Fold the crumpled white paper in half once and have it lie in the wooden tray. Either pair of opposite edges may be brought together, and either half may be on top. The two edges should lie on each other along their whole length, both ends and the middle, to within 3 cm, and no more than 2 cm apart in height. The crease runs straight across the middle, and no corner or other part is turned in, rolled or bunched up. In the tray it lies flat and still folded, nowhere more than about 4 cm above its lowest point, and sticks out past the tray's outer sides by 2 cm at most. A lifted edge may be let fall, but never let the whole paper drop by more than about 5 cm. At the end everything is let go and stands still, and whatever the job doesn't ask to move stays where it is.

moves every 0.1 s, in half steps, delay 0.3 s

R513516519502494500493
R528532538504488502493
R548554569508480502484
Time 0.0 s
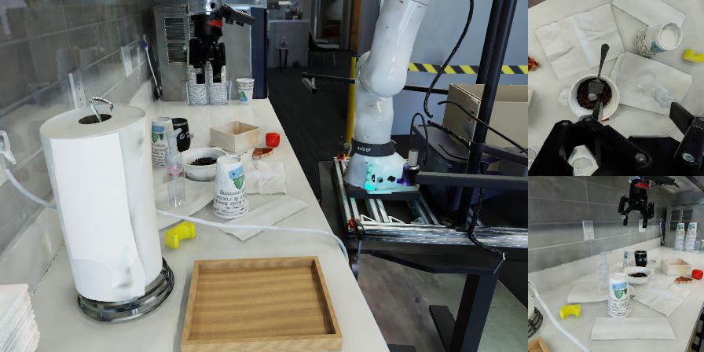C524 R466555512500599485466486407088e583468535

R562568594512476505490
R573574612514472507481
R581576615517470509490
R583578613517468509480
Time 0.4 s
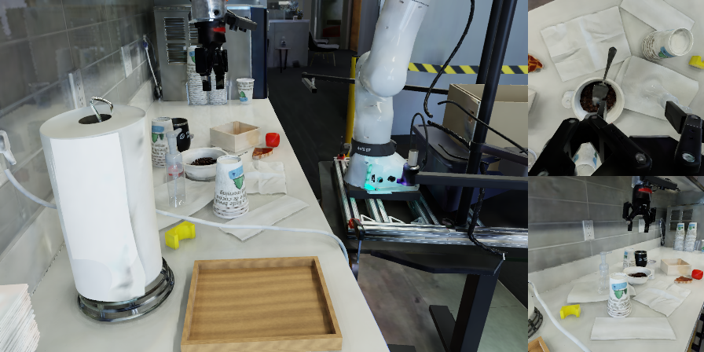C524 R470562517503599486472488405070e585468535

R583580609517466509489
R576588604515468509481
R572594598515470509490
R563606586510478507488
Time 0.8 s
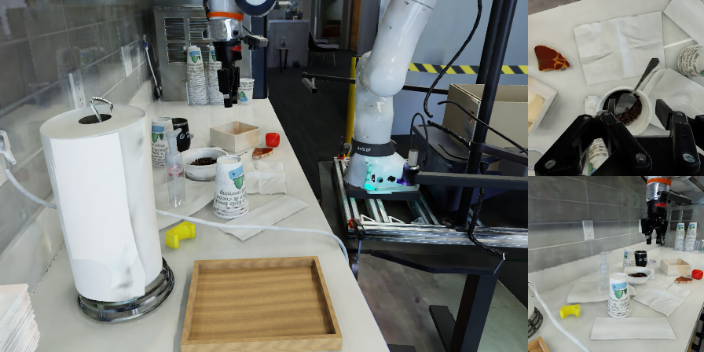C524 R481575533504600494486494401047e590469536

R557616577506486508500
R544622562504490506494
R531626552504494504500
R518608541504494502495
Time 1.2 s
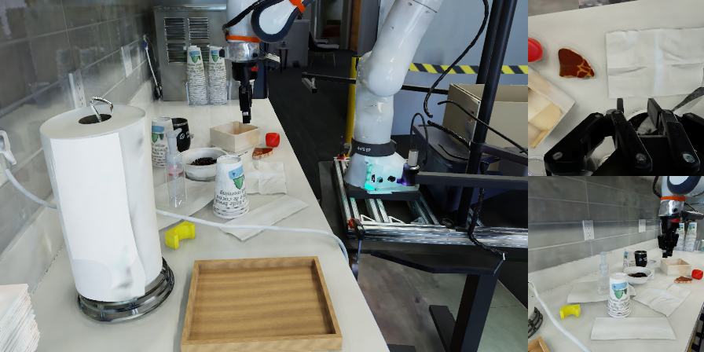C524 R490591545502600498497498400034e593469536

R510592533
R502558526
R497530520
R493512518
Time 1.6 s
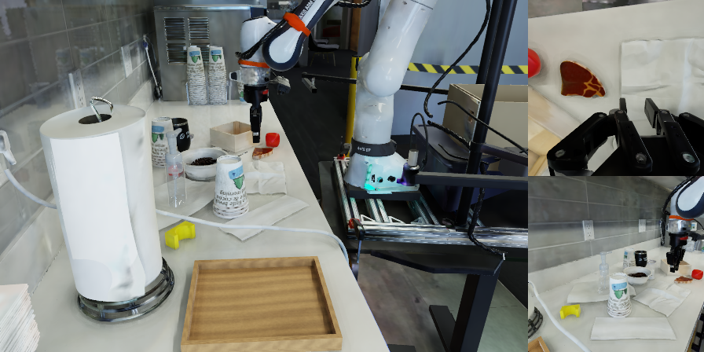C524 R495607550501600499498499400029e587468537

R493502516
R493498516
R493498516
R495498514
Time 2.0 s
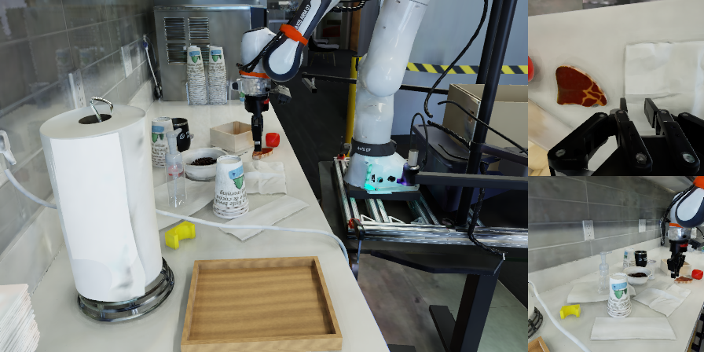C524 R496611551501600499498499400029e581468538

R497500510
R496500504
hold
hold
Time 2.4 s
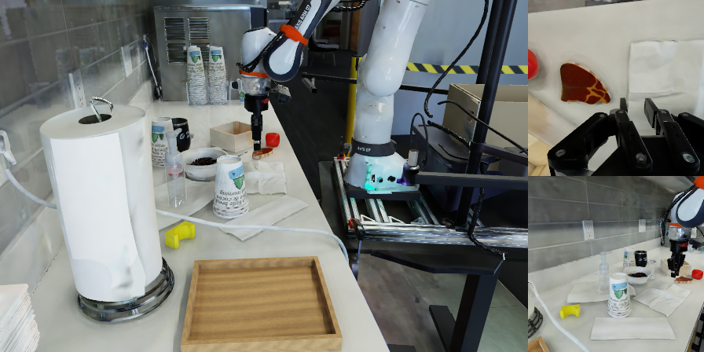C524 R495611553500600500500500400029e581468538

hold
R500522498
R502544498
R506558496
R510568495
R510562495
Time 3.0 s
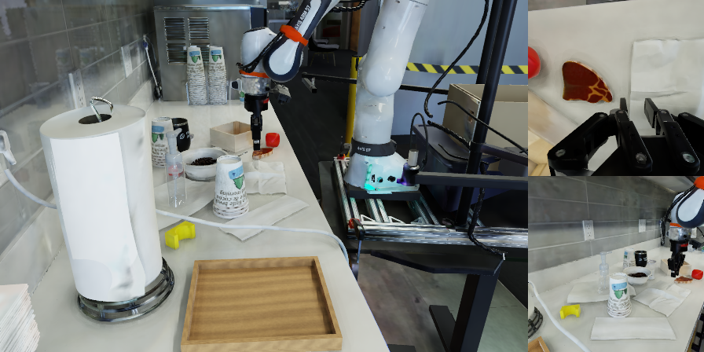C524 R494612553499600500500500400029e579468539

R506554496
R504536494498498500470
R504520494498498500470
R502508494498500500474
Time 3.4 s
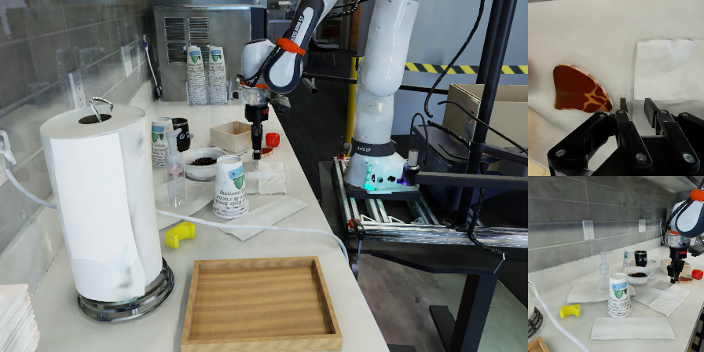C524 R495621553500600500500500400029e571469540

R506506494498502500484
R506506494498502498491
R506506494498502498491
R506506494498502498491
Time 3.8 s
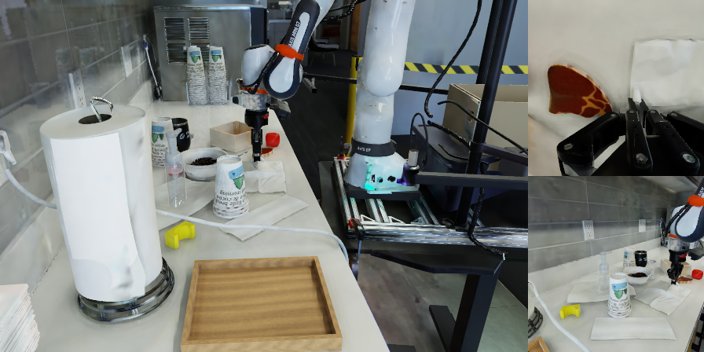C524 R495623553500600501502501400008e568469540

R506506494
R506506494
R506504494
R506504494
R516484493484500499491
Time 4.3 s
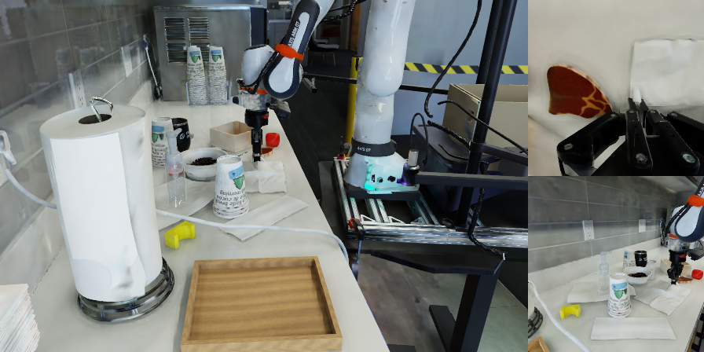C524 R495623553500600500501500400008e568469540

R524462493470498498491
R538432494452496497491
R546402493440494498491
R538376500432494504491
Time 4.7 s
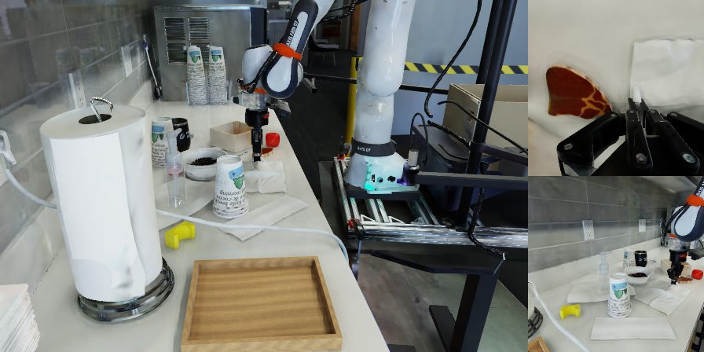C524 R496623553500600495500495400008e570469541

R534364506428494506491
R531366524436494508491
R531376542444494505491
R526392537452494505491
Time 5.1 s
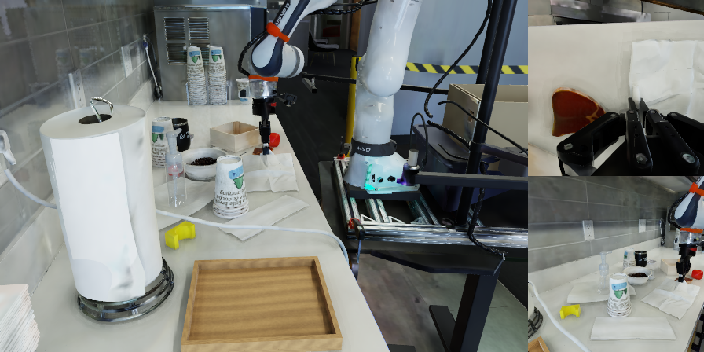C524 R504612554504594465501465406008e578468544

R525404523456494503491
R517436477468496500491
R508464439480496499491
R503484408488496499491
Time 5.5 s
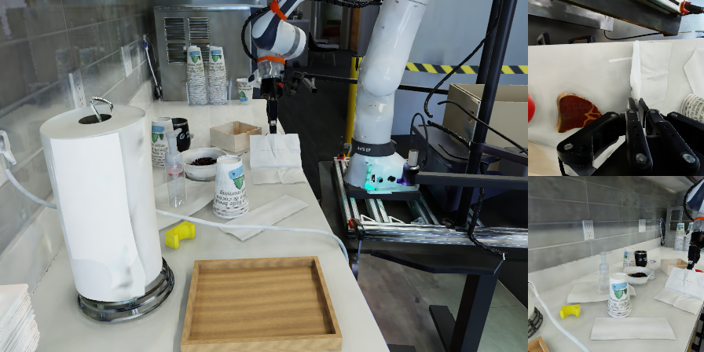C524 R509598560502581442503442419008e584468546

R503492390492496498491
R505494381494496498491
R505494385
R504496406526502502491
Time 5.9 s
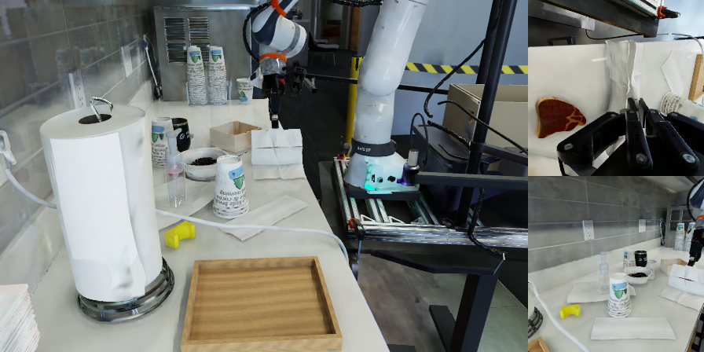C524 R509596551504575434504434425008e585468546

R504496428554504505491
R503492442579504509491
R507488453593502512491
R512488465601502514491
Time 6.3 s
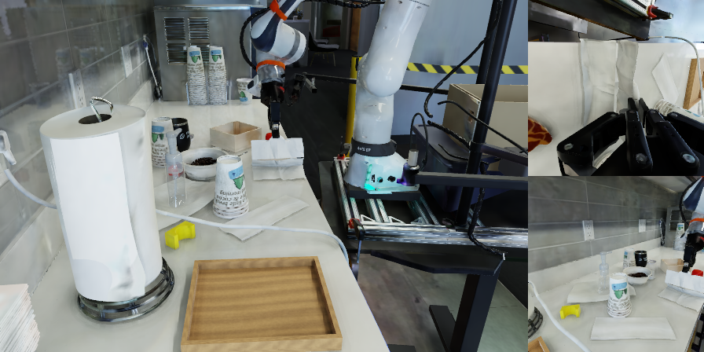C524 R509600537506579439504439421008e590469543

R513492475605504516491
R511496485607504516491
R508500492607504516491
R501510482601504516491
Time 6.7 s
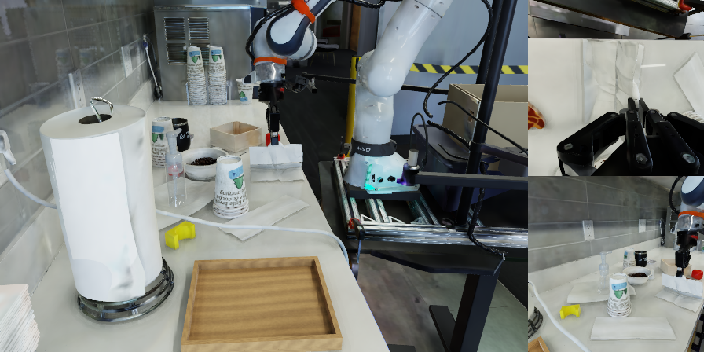C524 R509600528505598480508480402008e604472533

R494516472595506516491
R485528455585506513491
R484540437579506509491
R484558441526508500491e363476458
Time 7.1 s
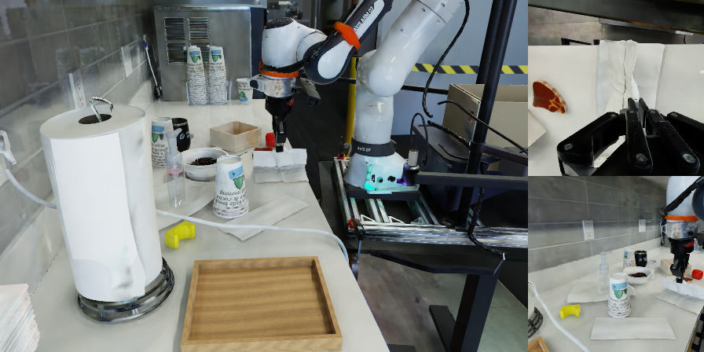C524 R512603523499595530509530405008e608475522

R483572445476508495491e384472507
R482570469446510493491
R487568491436510494491
R498548506456506495491
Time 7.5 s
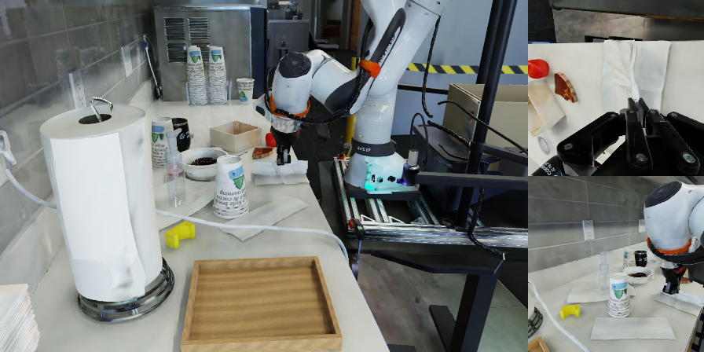C524 R511611513494587550509550414008e597474514

R505528510478504497491
R506510506494502500491
hold
R500494504
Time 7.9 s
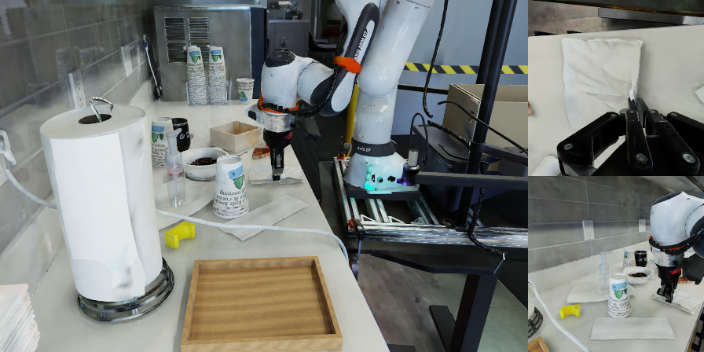C524 R510620511500597524506524403008e586470519

R498492506
R497492510
R497492510
R497492510
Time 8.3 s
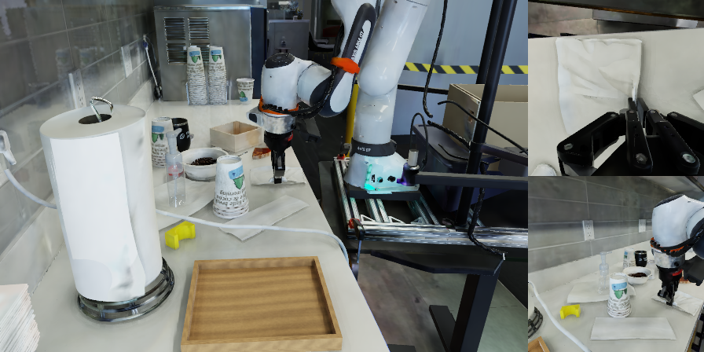C524 R510621510500597523507523403008e585470520

R498494508
R500496504
hold
hold
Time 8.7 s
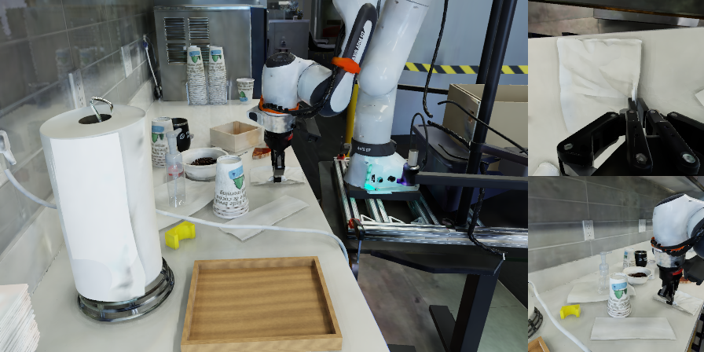C524 R510620511499597524506524403008e586470520

hold
hold
hold
R502502498482500497521
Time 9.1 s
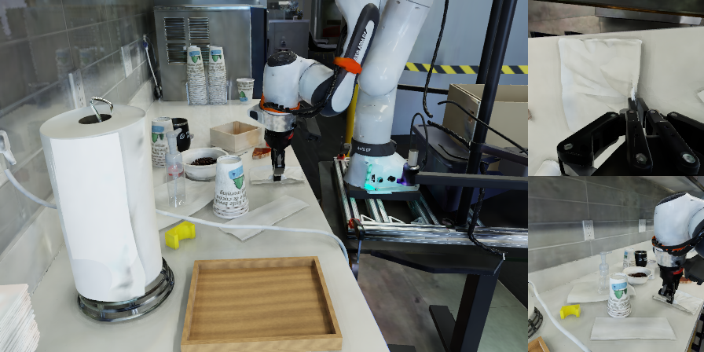C524 R510619512498597524506524403008e587470520

R502502496466500496521
R500508496458498497520
R498516500458496499511
R498522502472494500500
R500528500484494499500
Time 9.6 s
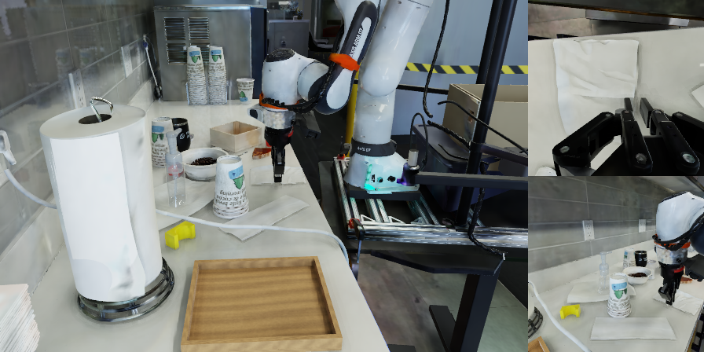C524 R510619511500599512504512401028e587470522

R500524498494494500470
R498520494496496500470
R498514494498496500474
R498510496498496500484
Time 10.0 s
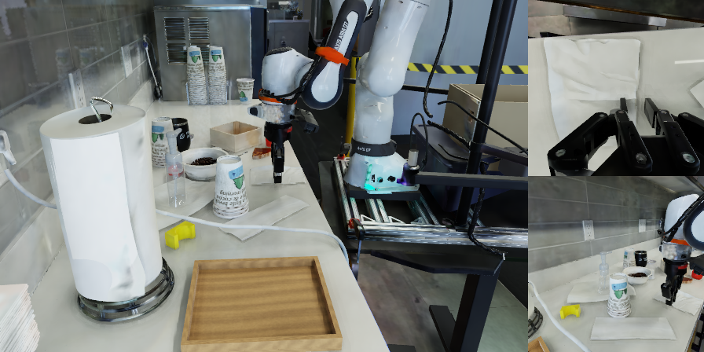C524 R510621512500600501504501400026e585469526

R496508496498496500491
R496508496498496500491
R498508498498496498491
R498506498
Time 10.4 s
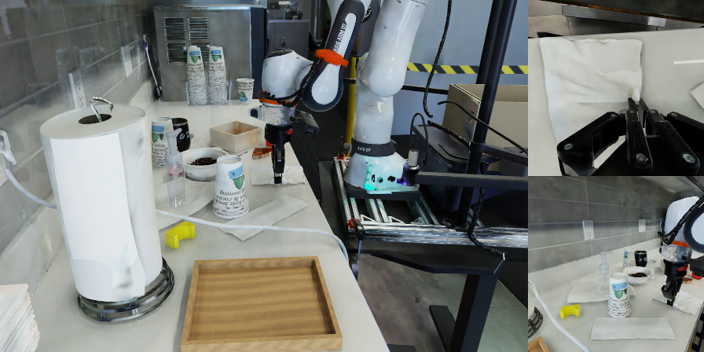C524 R510622511499600501504501400008e583469527

R498506498
R500506498
R500506498
R508484500
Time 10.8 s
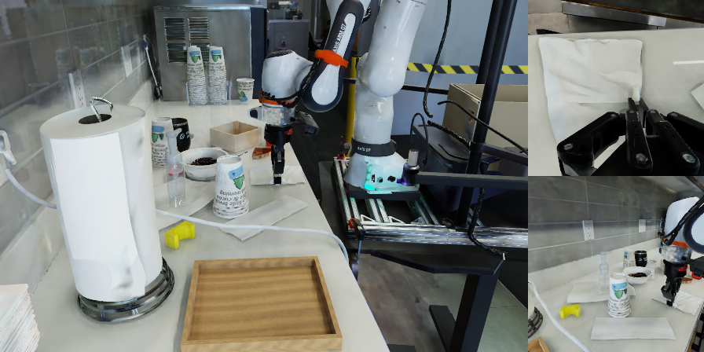C524 R510622511499600500506500400008e583469527

R516464499
R528434500
R536406502
R532380506
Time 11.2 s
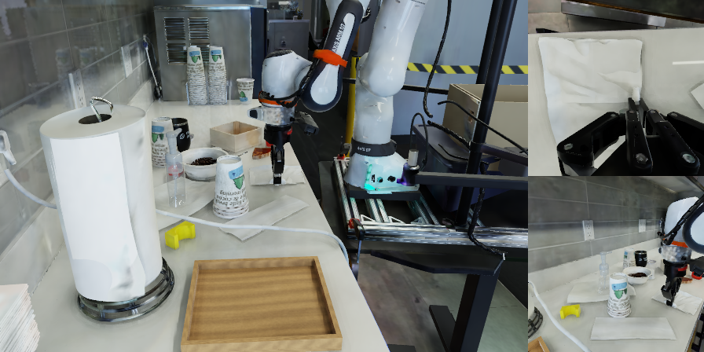C524 R510622511500600499506499400008e586469527

R529364508504500506491
R523352513504500508491
R517344513504502508491
R513340515504502506491
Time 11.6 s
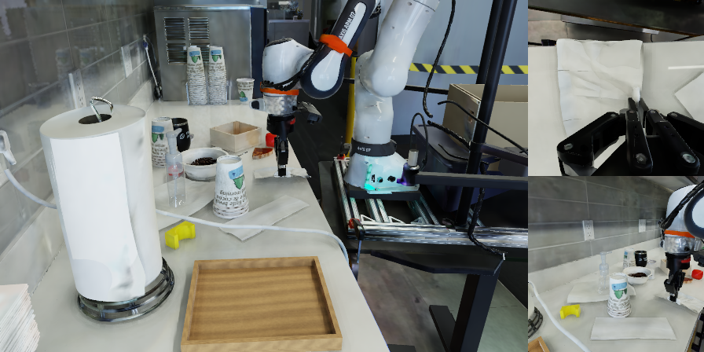C524 R514611510503600498506498400008e601472528

R511340517506502504491
R511356521508502504491e600568492
R511374523510502501491e573556486
R510414527510504501491
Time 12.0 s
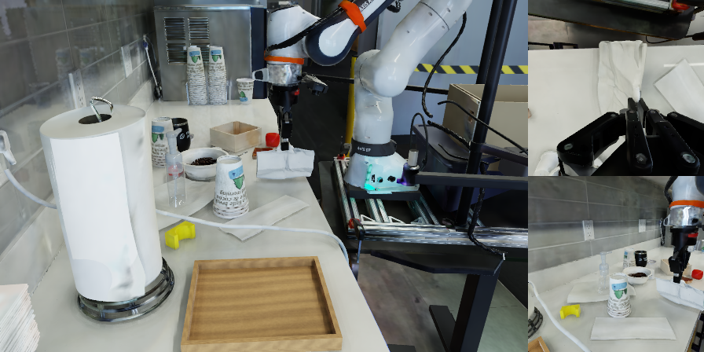C524 R515590508501600496507496400008e622480530

R510448529512504499491
R510472531512506497491
R512484531512504497491
R510486529512504497491
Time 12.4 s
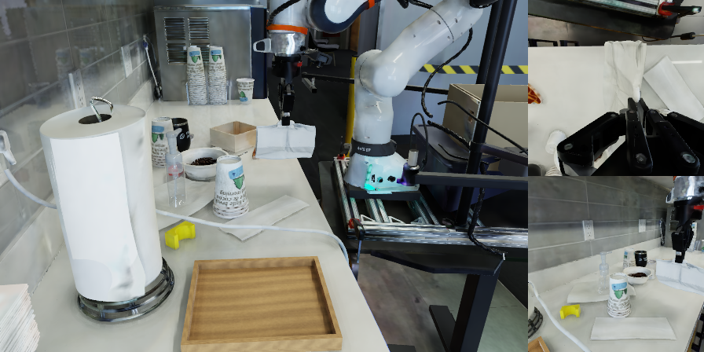C524 R515577507498600495508495400008e631486530

R510486529512504497491
R507486524510504497491
R505488514506504500491
R504492506
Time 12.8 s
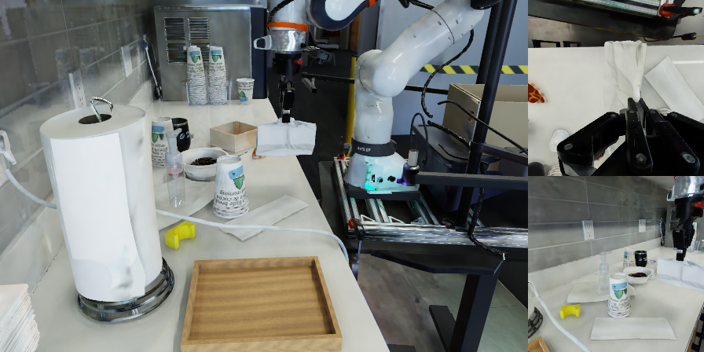C524 R515576510500600497508497400008e632486530

hold
hold
R500504498
R500504498
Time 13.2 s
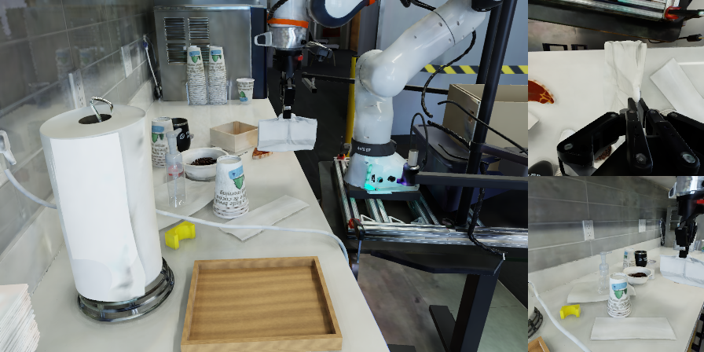C524 R516574512500600500506500400008e633487529

R500504498
R500504498
R500504498
R500504498
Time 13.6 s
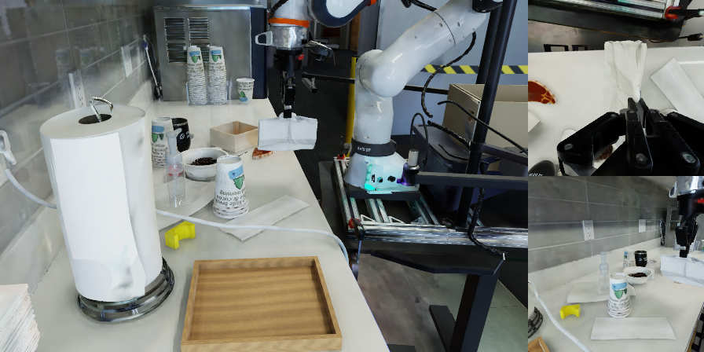C524 R516574512500600500506500400008e634488528

R500504498
R500504498
R501484480
R502462462
R502434430
R502410402
R498412374
R493426354
R486456341494500494491
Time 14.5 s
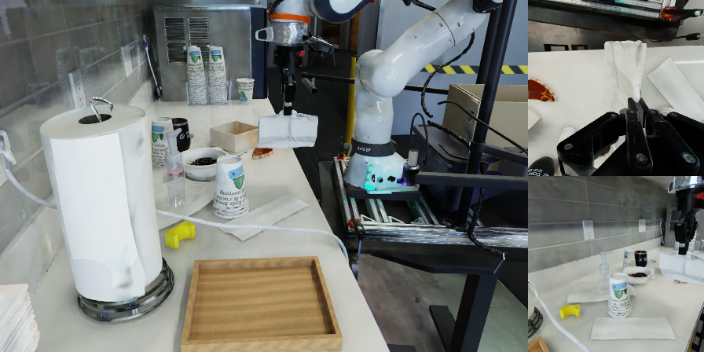C524 R516568506499600502506502400008e633488528

R480478333494500492491
R474494331493500490491
R466502328493500490491
R458504326492500492491
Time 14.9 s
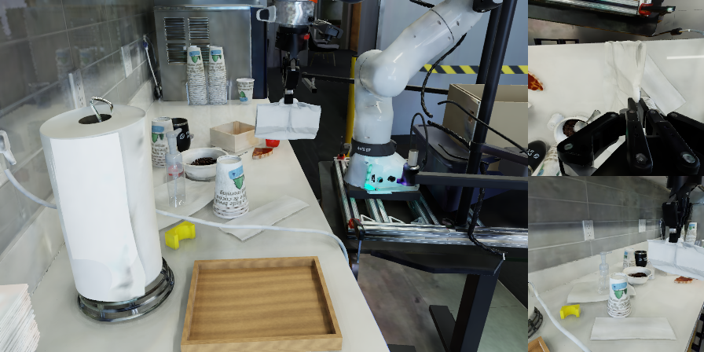C524 R515559487496600503506503400008e629485527

R454504326490500493491
R454502326490502493491
R454500328490502493491
R454498330492500492491
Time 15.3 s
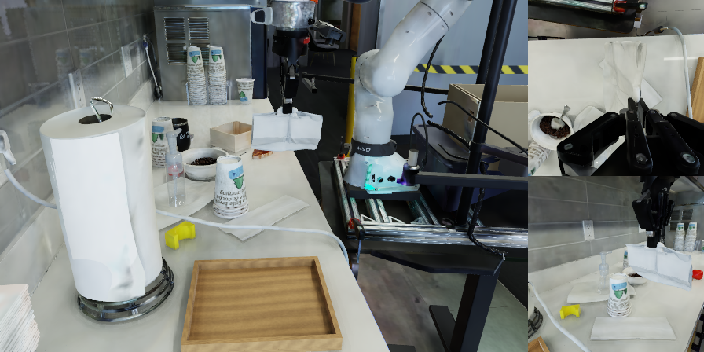C524 R512560464496600504506504400008e617478523

R452498333494500494491e303462492
R452498331494500494491
R456498332492500492491
R464494366487500489491
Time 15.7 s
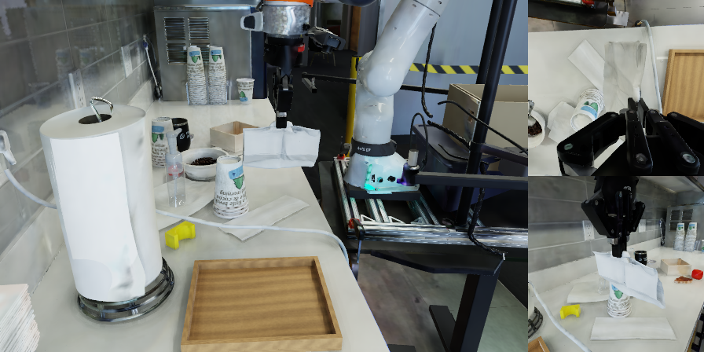C524 R508562442497600504506504400008e598473519

R466498362483502485491
R463506356485502485491
R471540357489502485491
R484578363493502482491
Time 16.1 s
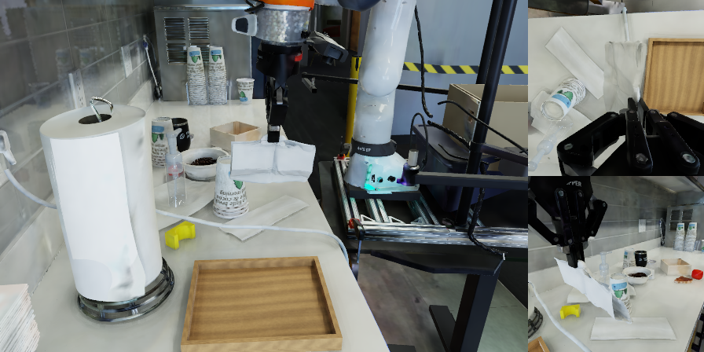C524 R503561424493600505506505400008e570472519

R490616398497502484491
R492636426501500488491
R493642444502500492491
R491640450
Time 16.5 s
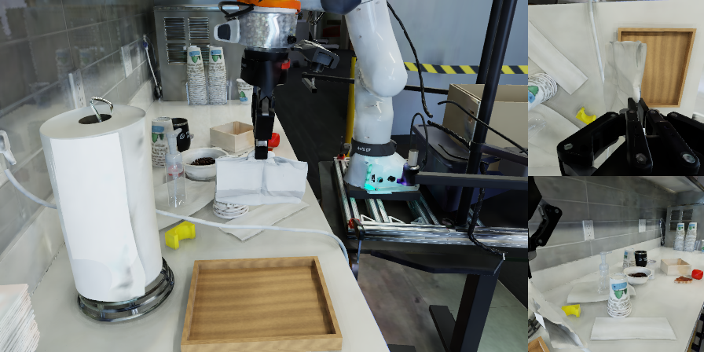C524 R499568406496600499506500400008e545480518

R492620436
R495600420
R498578402
R499566388
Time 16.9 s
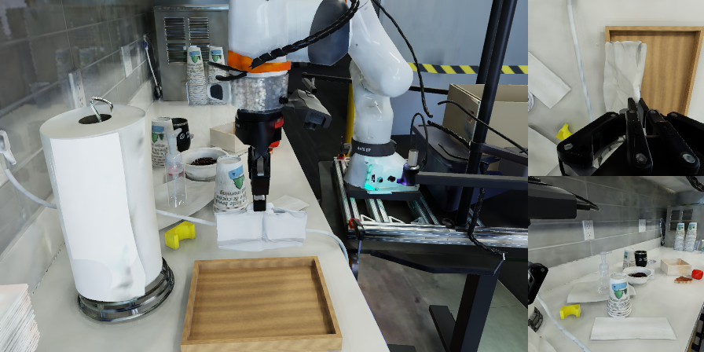C524 R499589400500600501506501400008e533490510

R497568388502500500491
R496578396506500500491
R495586410512502499491
R495590420514502499491
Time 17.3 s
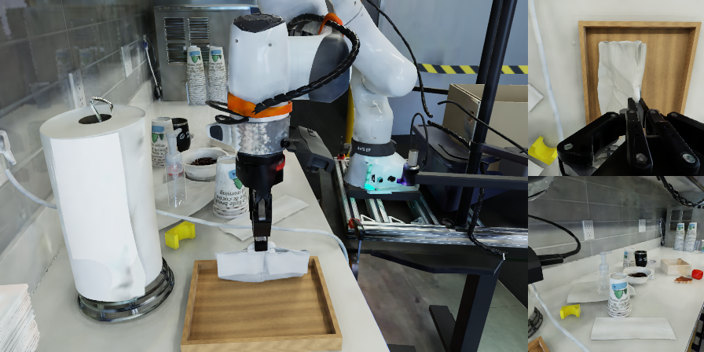C524 R500599387500600500506500400008e529501499

R492584436514502501491
R491576448512500501491
R490550467508500502491
R489526479
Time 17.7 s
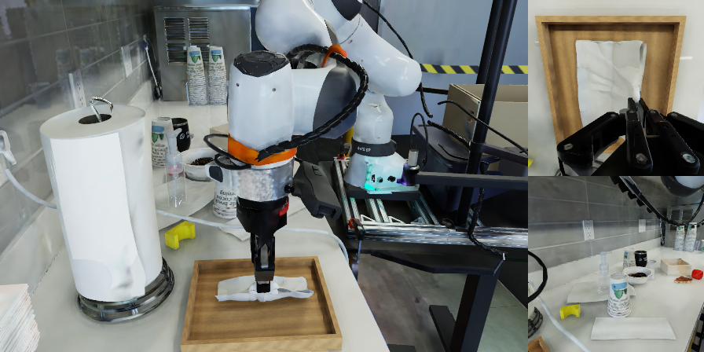C524 R501611376500600505506505400008e529513487

R489508489
R490498495
R494496498
R498498498504496502491
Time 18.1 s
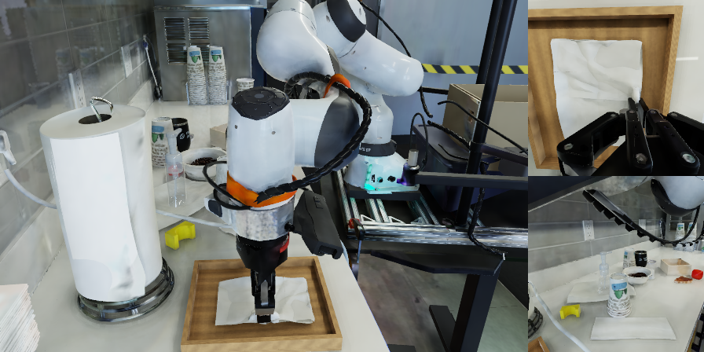C524 R501618373501600507505507400008e530522481

hold
hold
R498504498
hold
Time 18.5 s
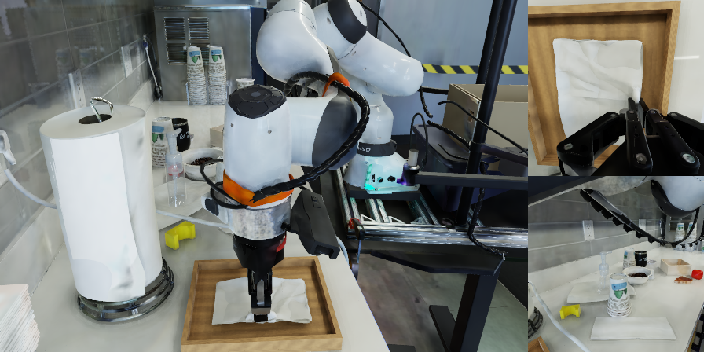C524 R500617372500600508505508400008e531523480

hold
hold
hold
R502498502
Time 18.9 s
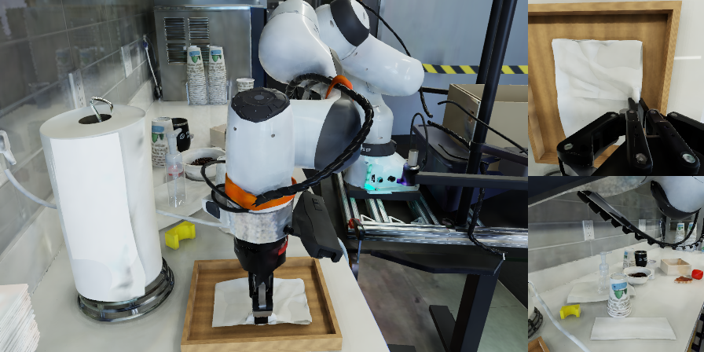C524 R500617372499600509506509401008e531523479

R504498502
R504498502500500500518
R504498502500500500518
R504498502500500500518
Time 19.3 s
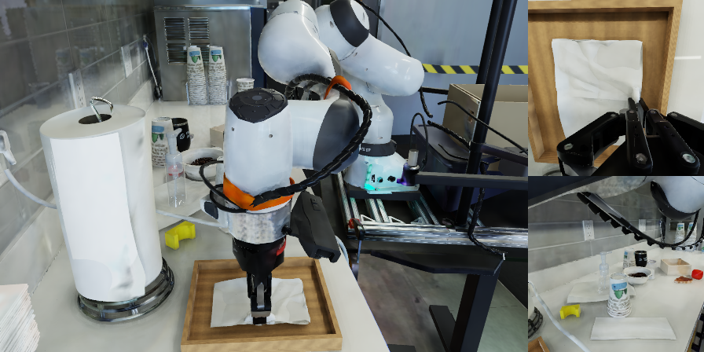C524 R499617372499600509506509401008e531524479

R504498502500500500508
R504498502
R504498502
R504498502
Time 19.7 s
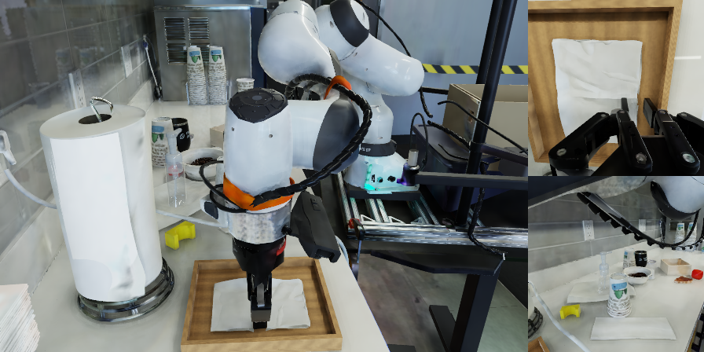C524 R499617372499600509506509401027e531524479

R504498502
R504498502
hold
hold
R500472502
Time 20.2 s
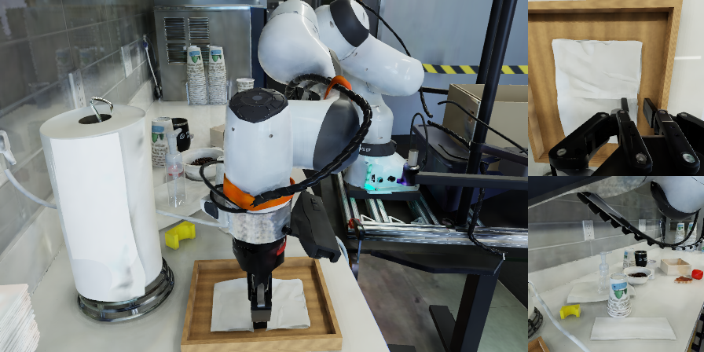C524 R500617372499600509506509401026e531524479

R498446502
R498404504
R498374506
R498356506
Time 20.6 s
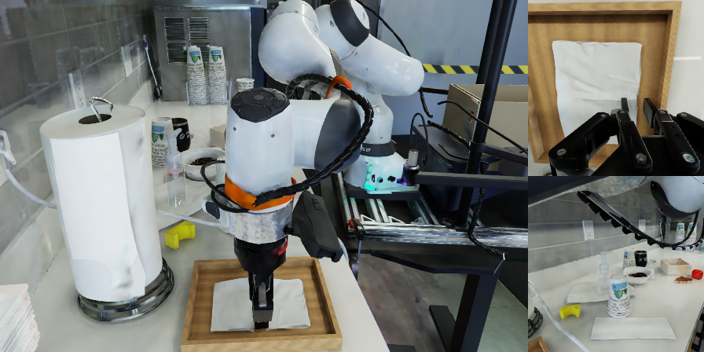C524 R500616372499600509506509401026e532522479

R498352504
R498376502
R500404500
R500446496
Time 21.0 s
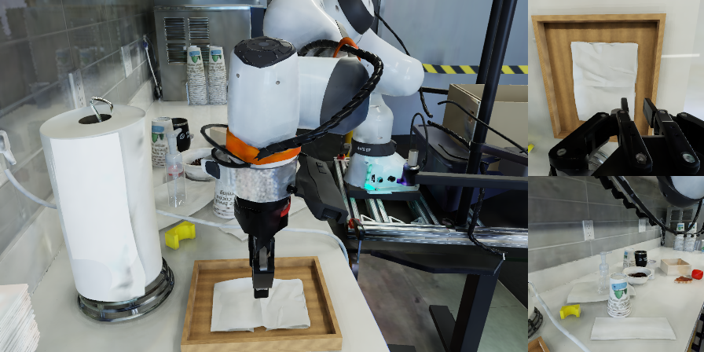C524 R500597372497600509506509401026e534516481

R502478494
R502498494
R500504494
R500504494
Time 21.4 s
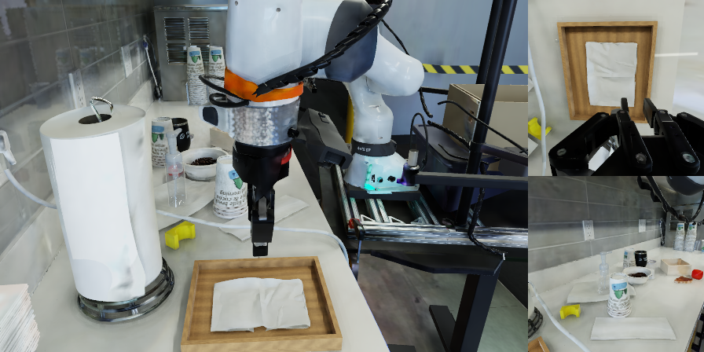C524 R500584373497600509506509401026e536512482

R500504494
R498504492
R496504492
R496506492
R498504494
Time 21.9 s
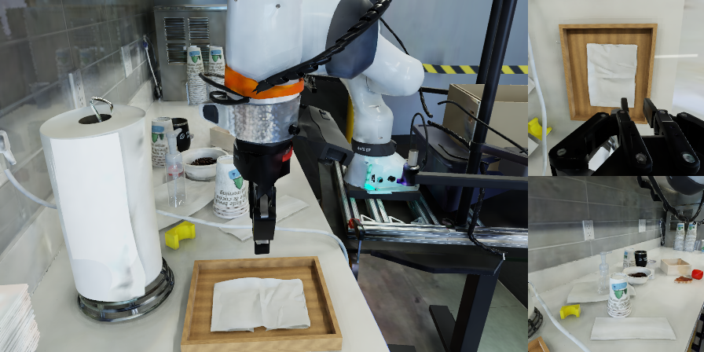C524 R500584373498600509506509401026e536512481

hold
hold
hold
hold
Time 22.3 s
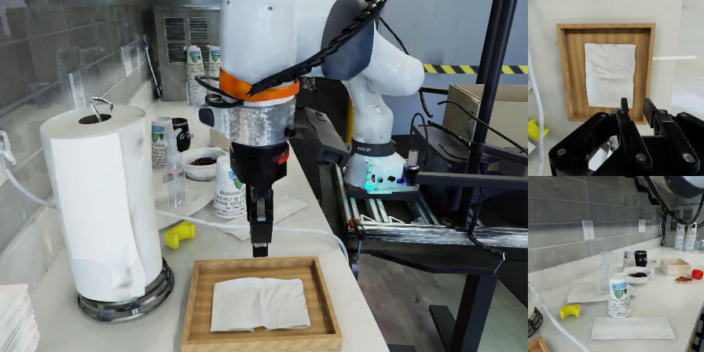C524 R500585372500600509506509401026e536514480

hold
hold
hold
hold
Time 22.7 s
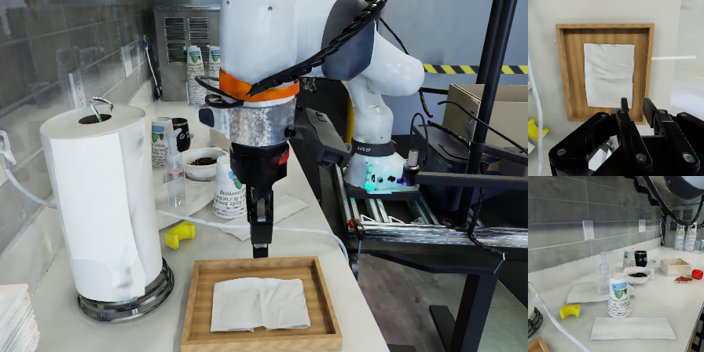C524 R500585372499600509506509401026e536514480

hold
hold
hold
hold
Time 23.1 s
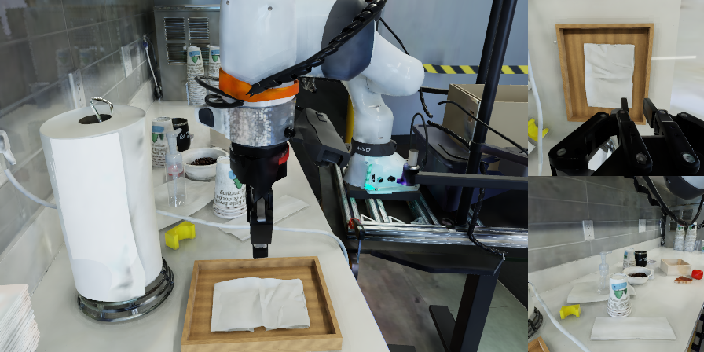C524 R500585372499600509506509401026e536514480

hold
hold
hold
hold
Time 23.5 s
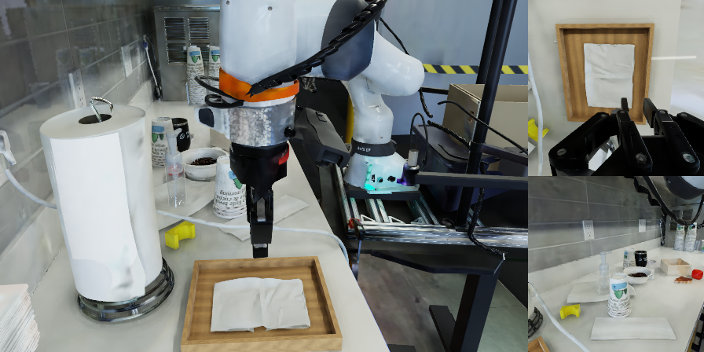C524 R500585372499600509506509401026e536514480

hold
hold
hold
hold
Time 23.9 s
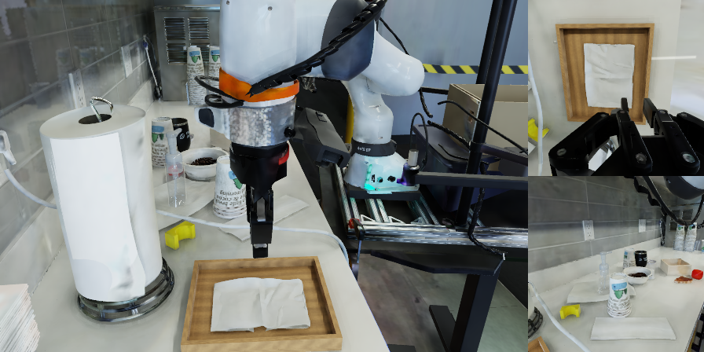C524 R500585372499600509506509401026e536514480

done
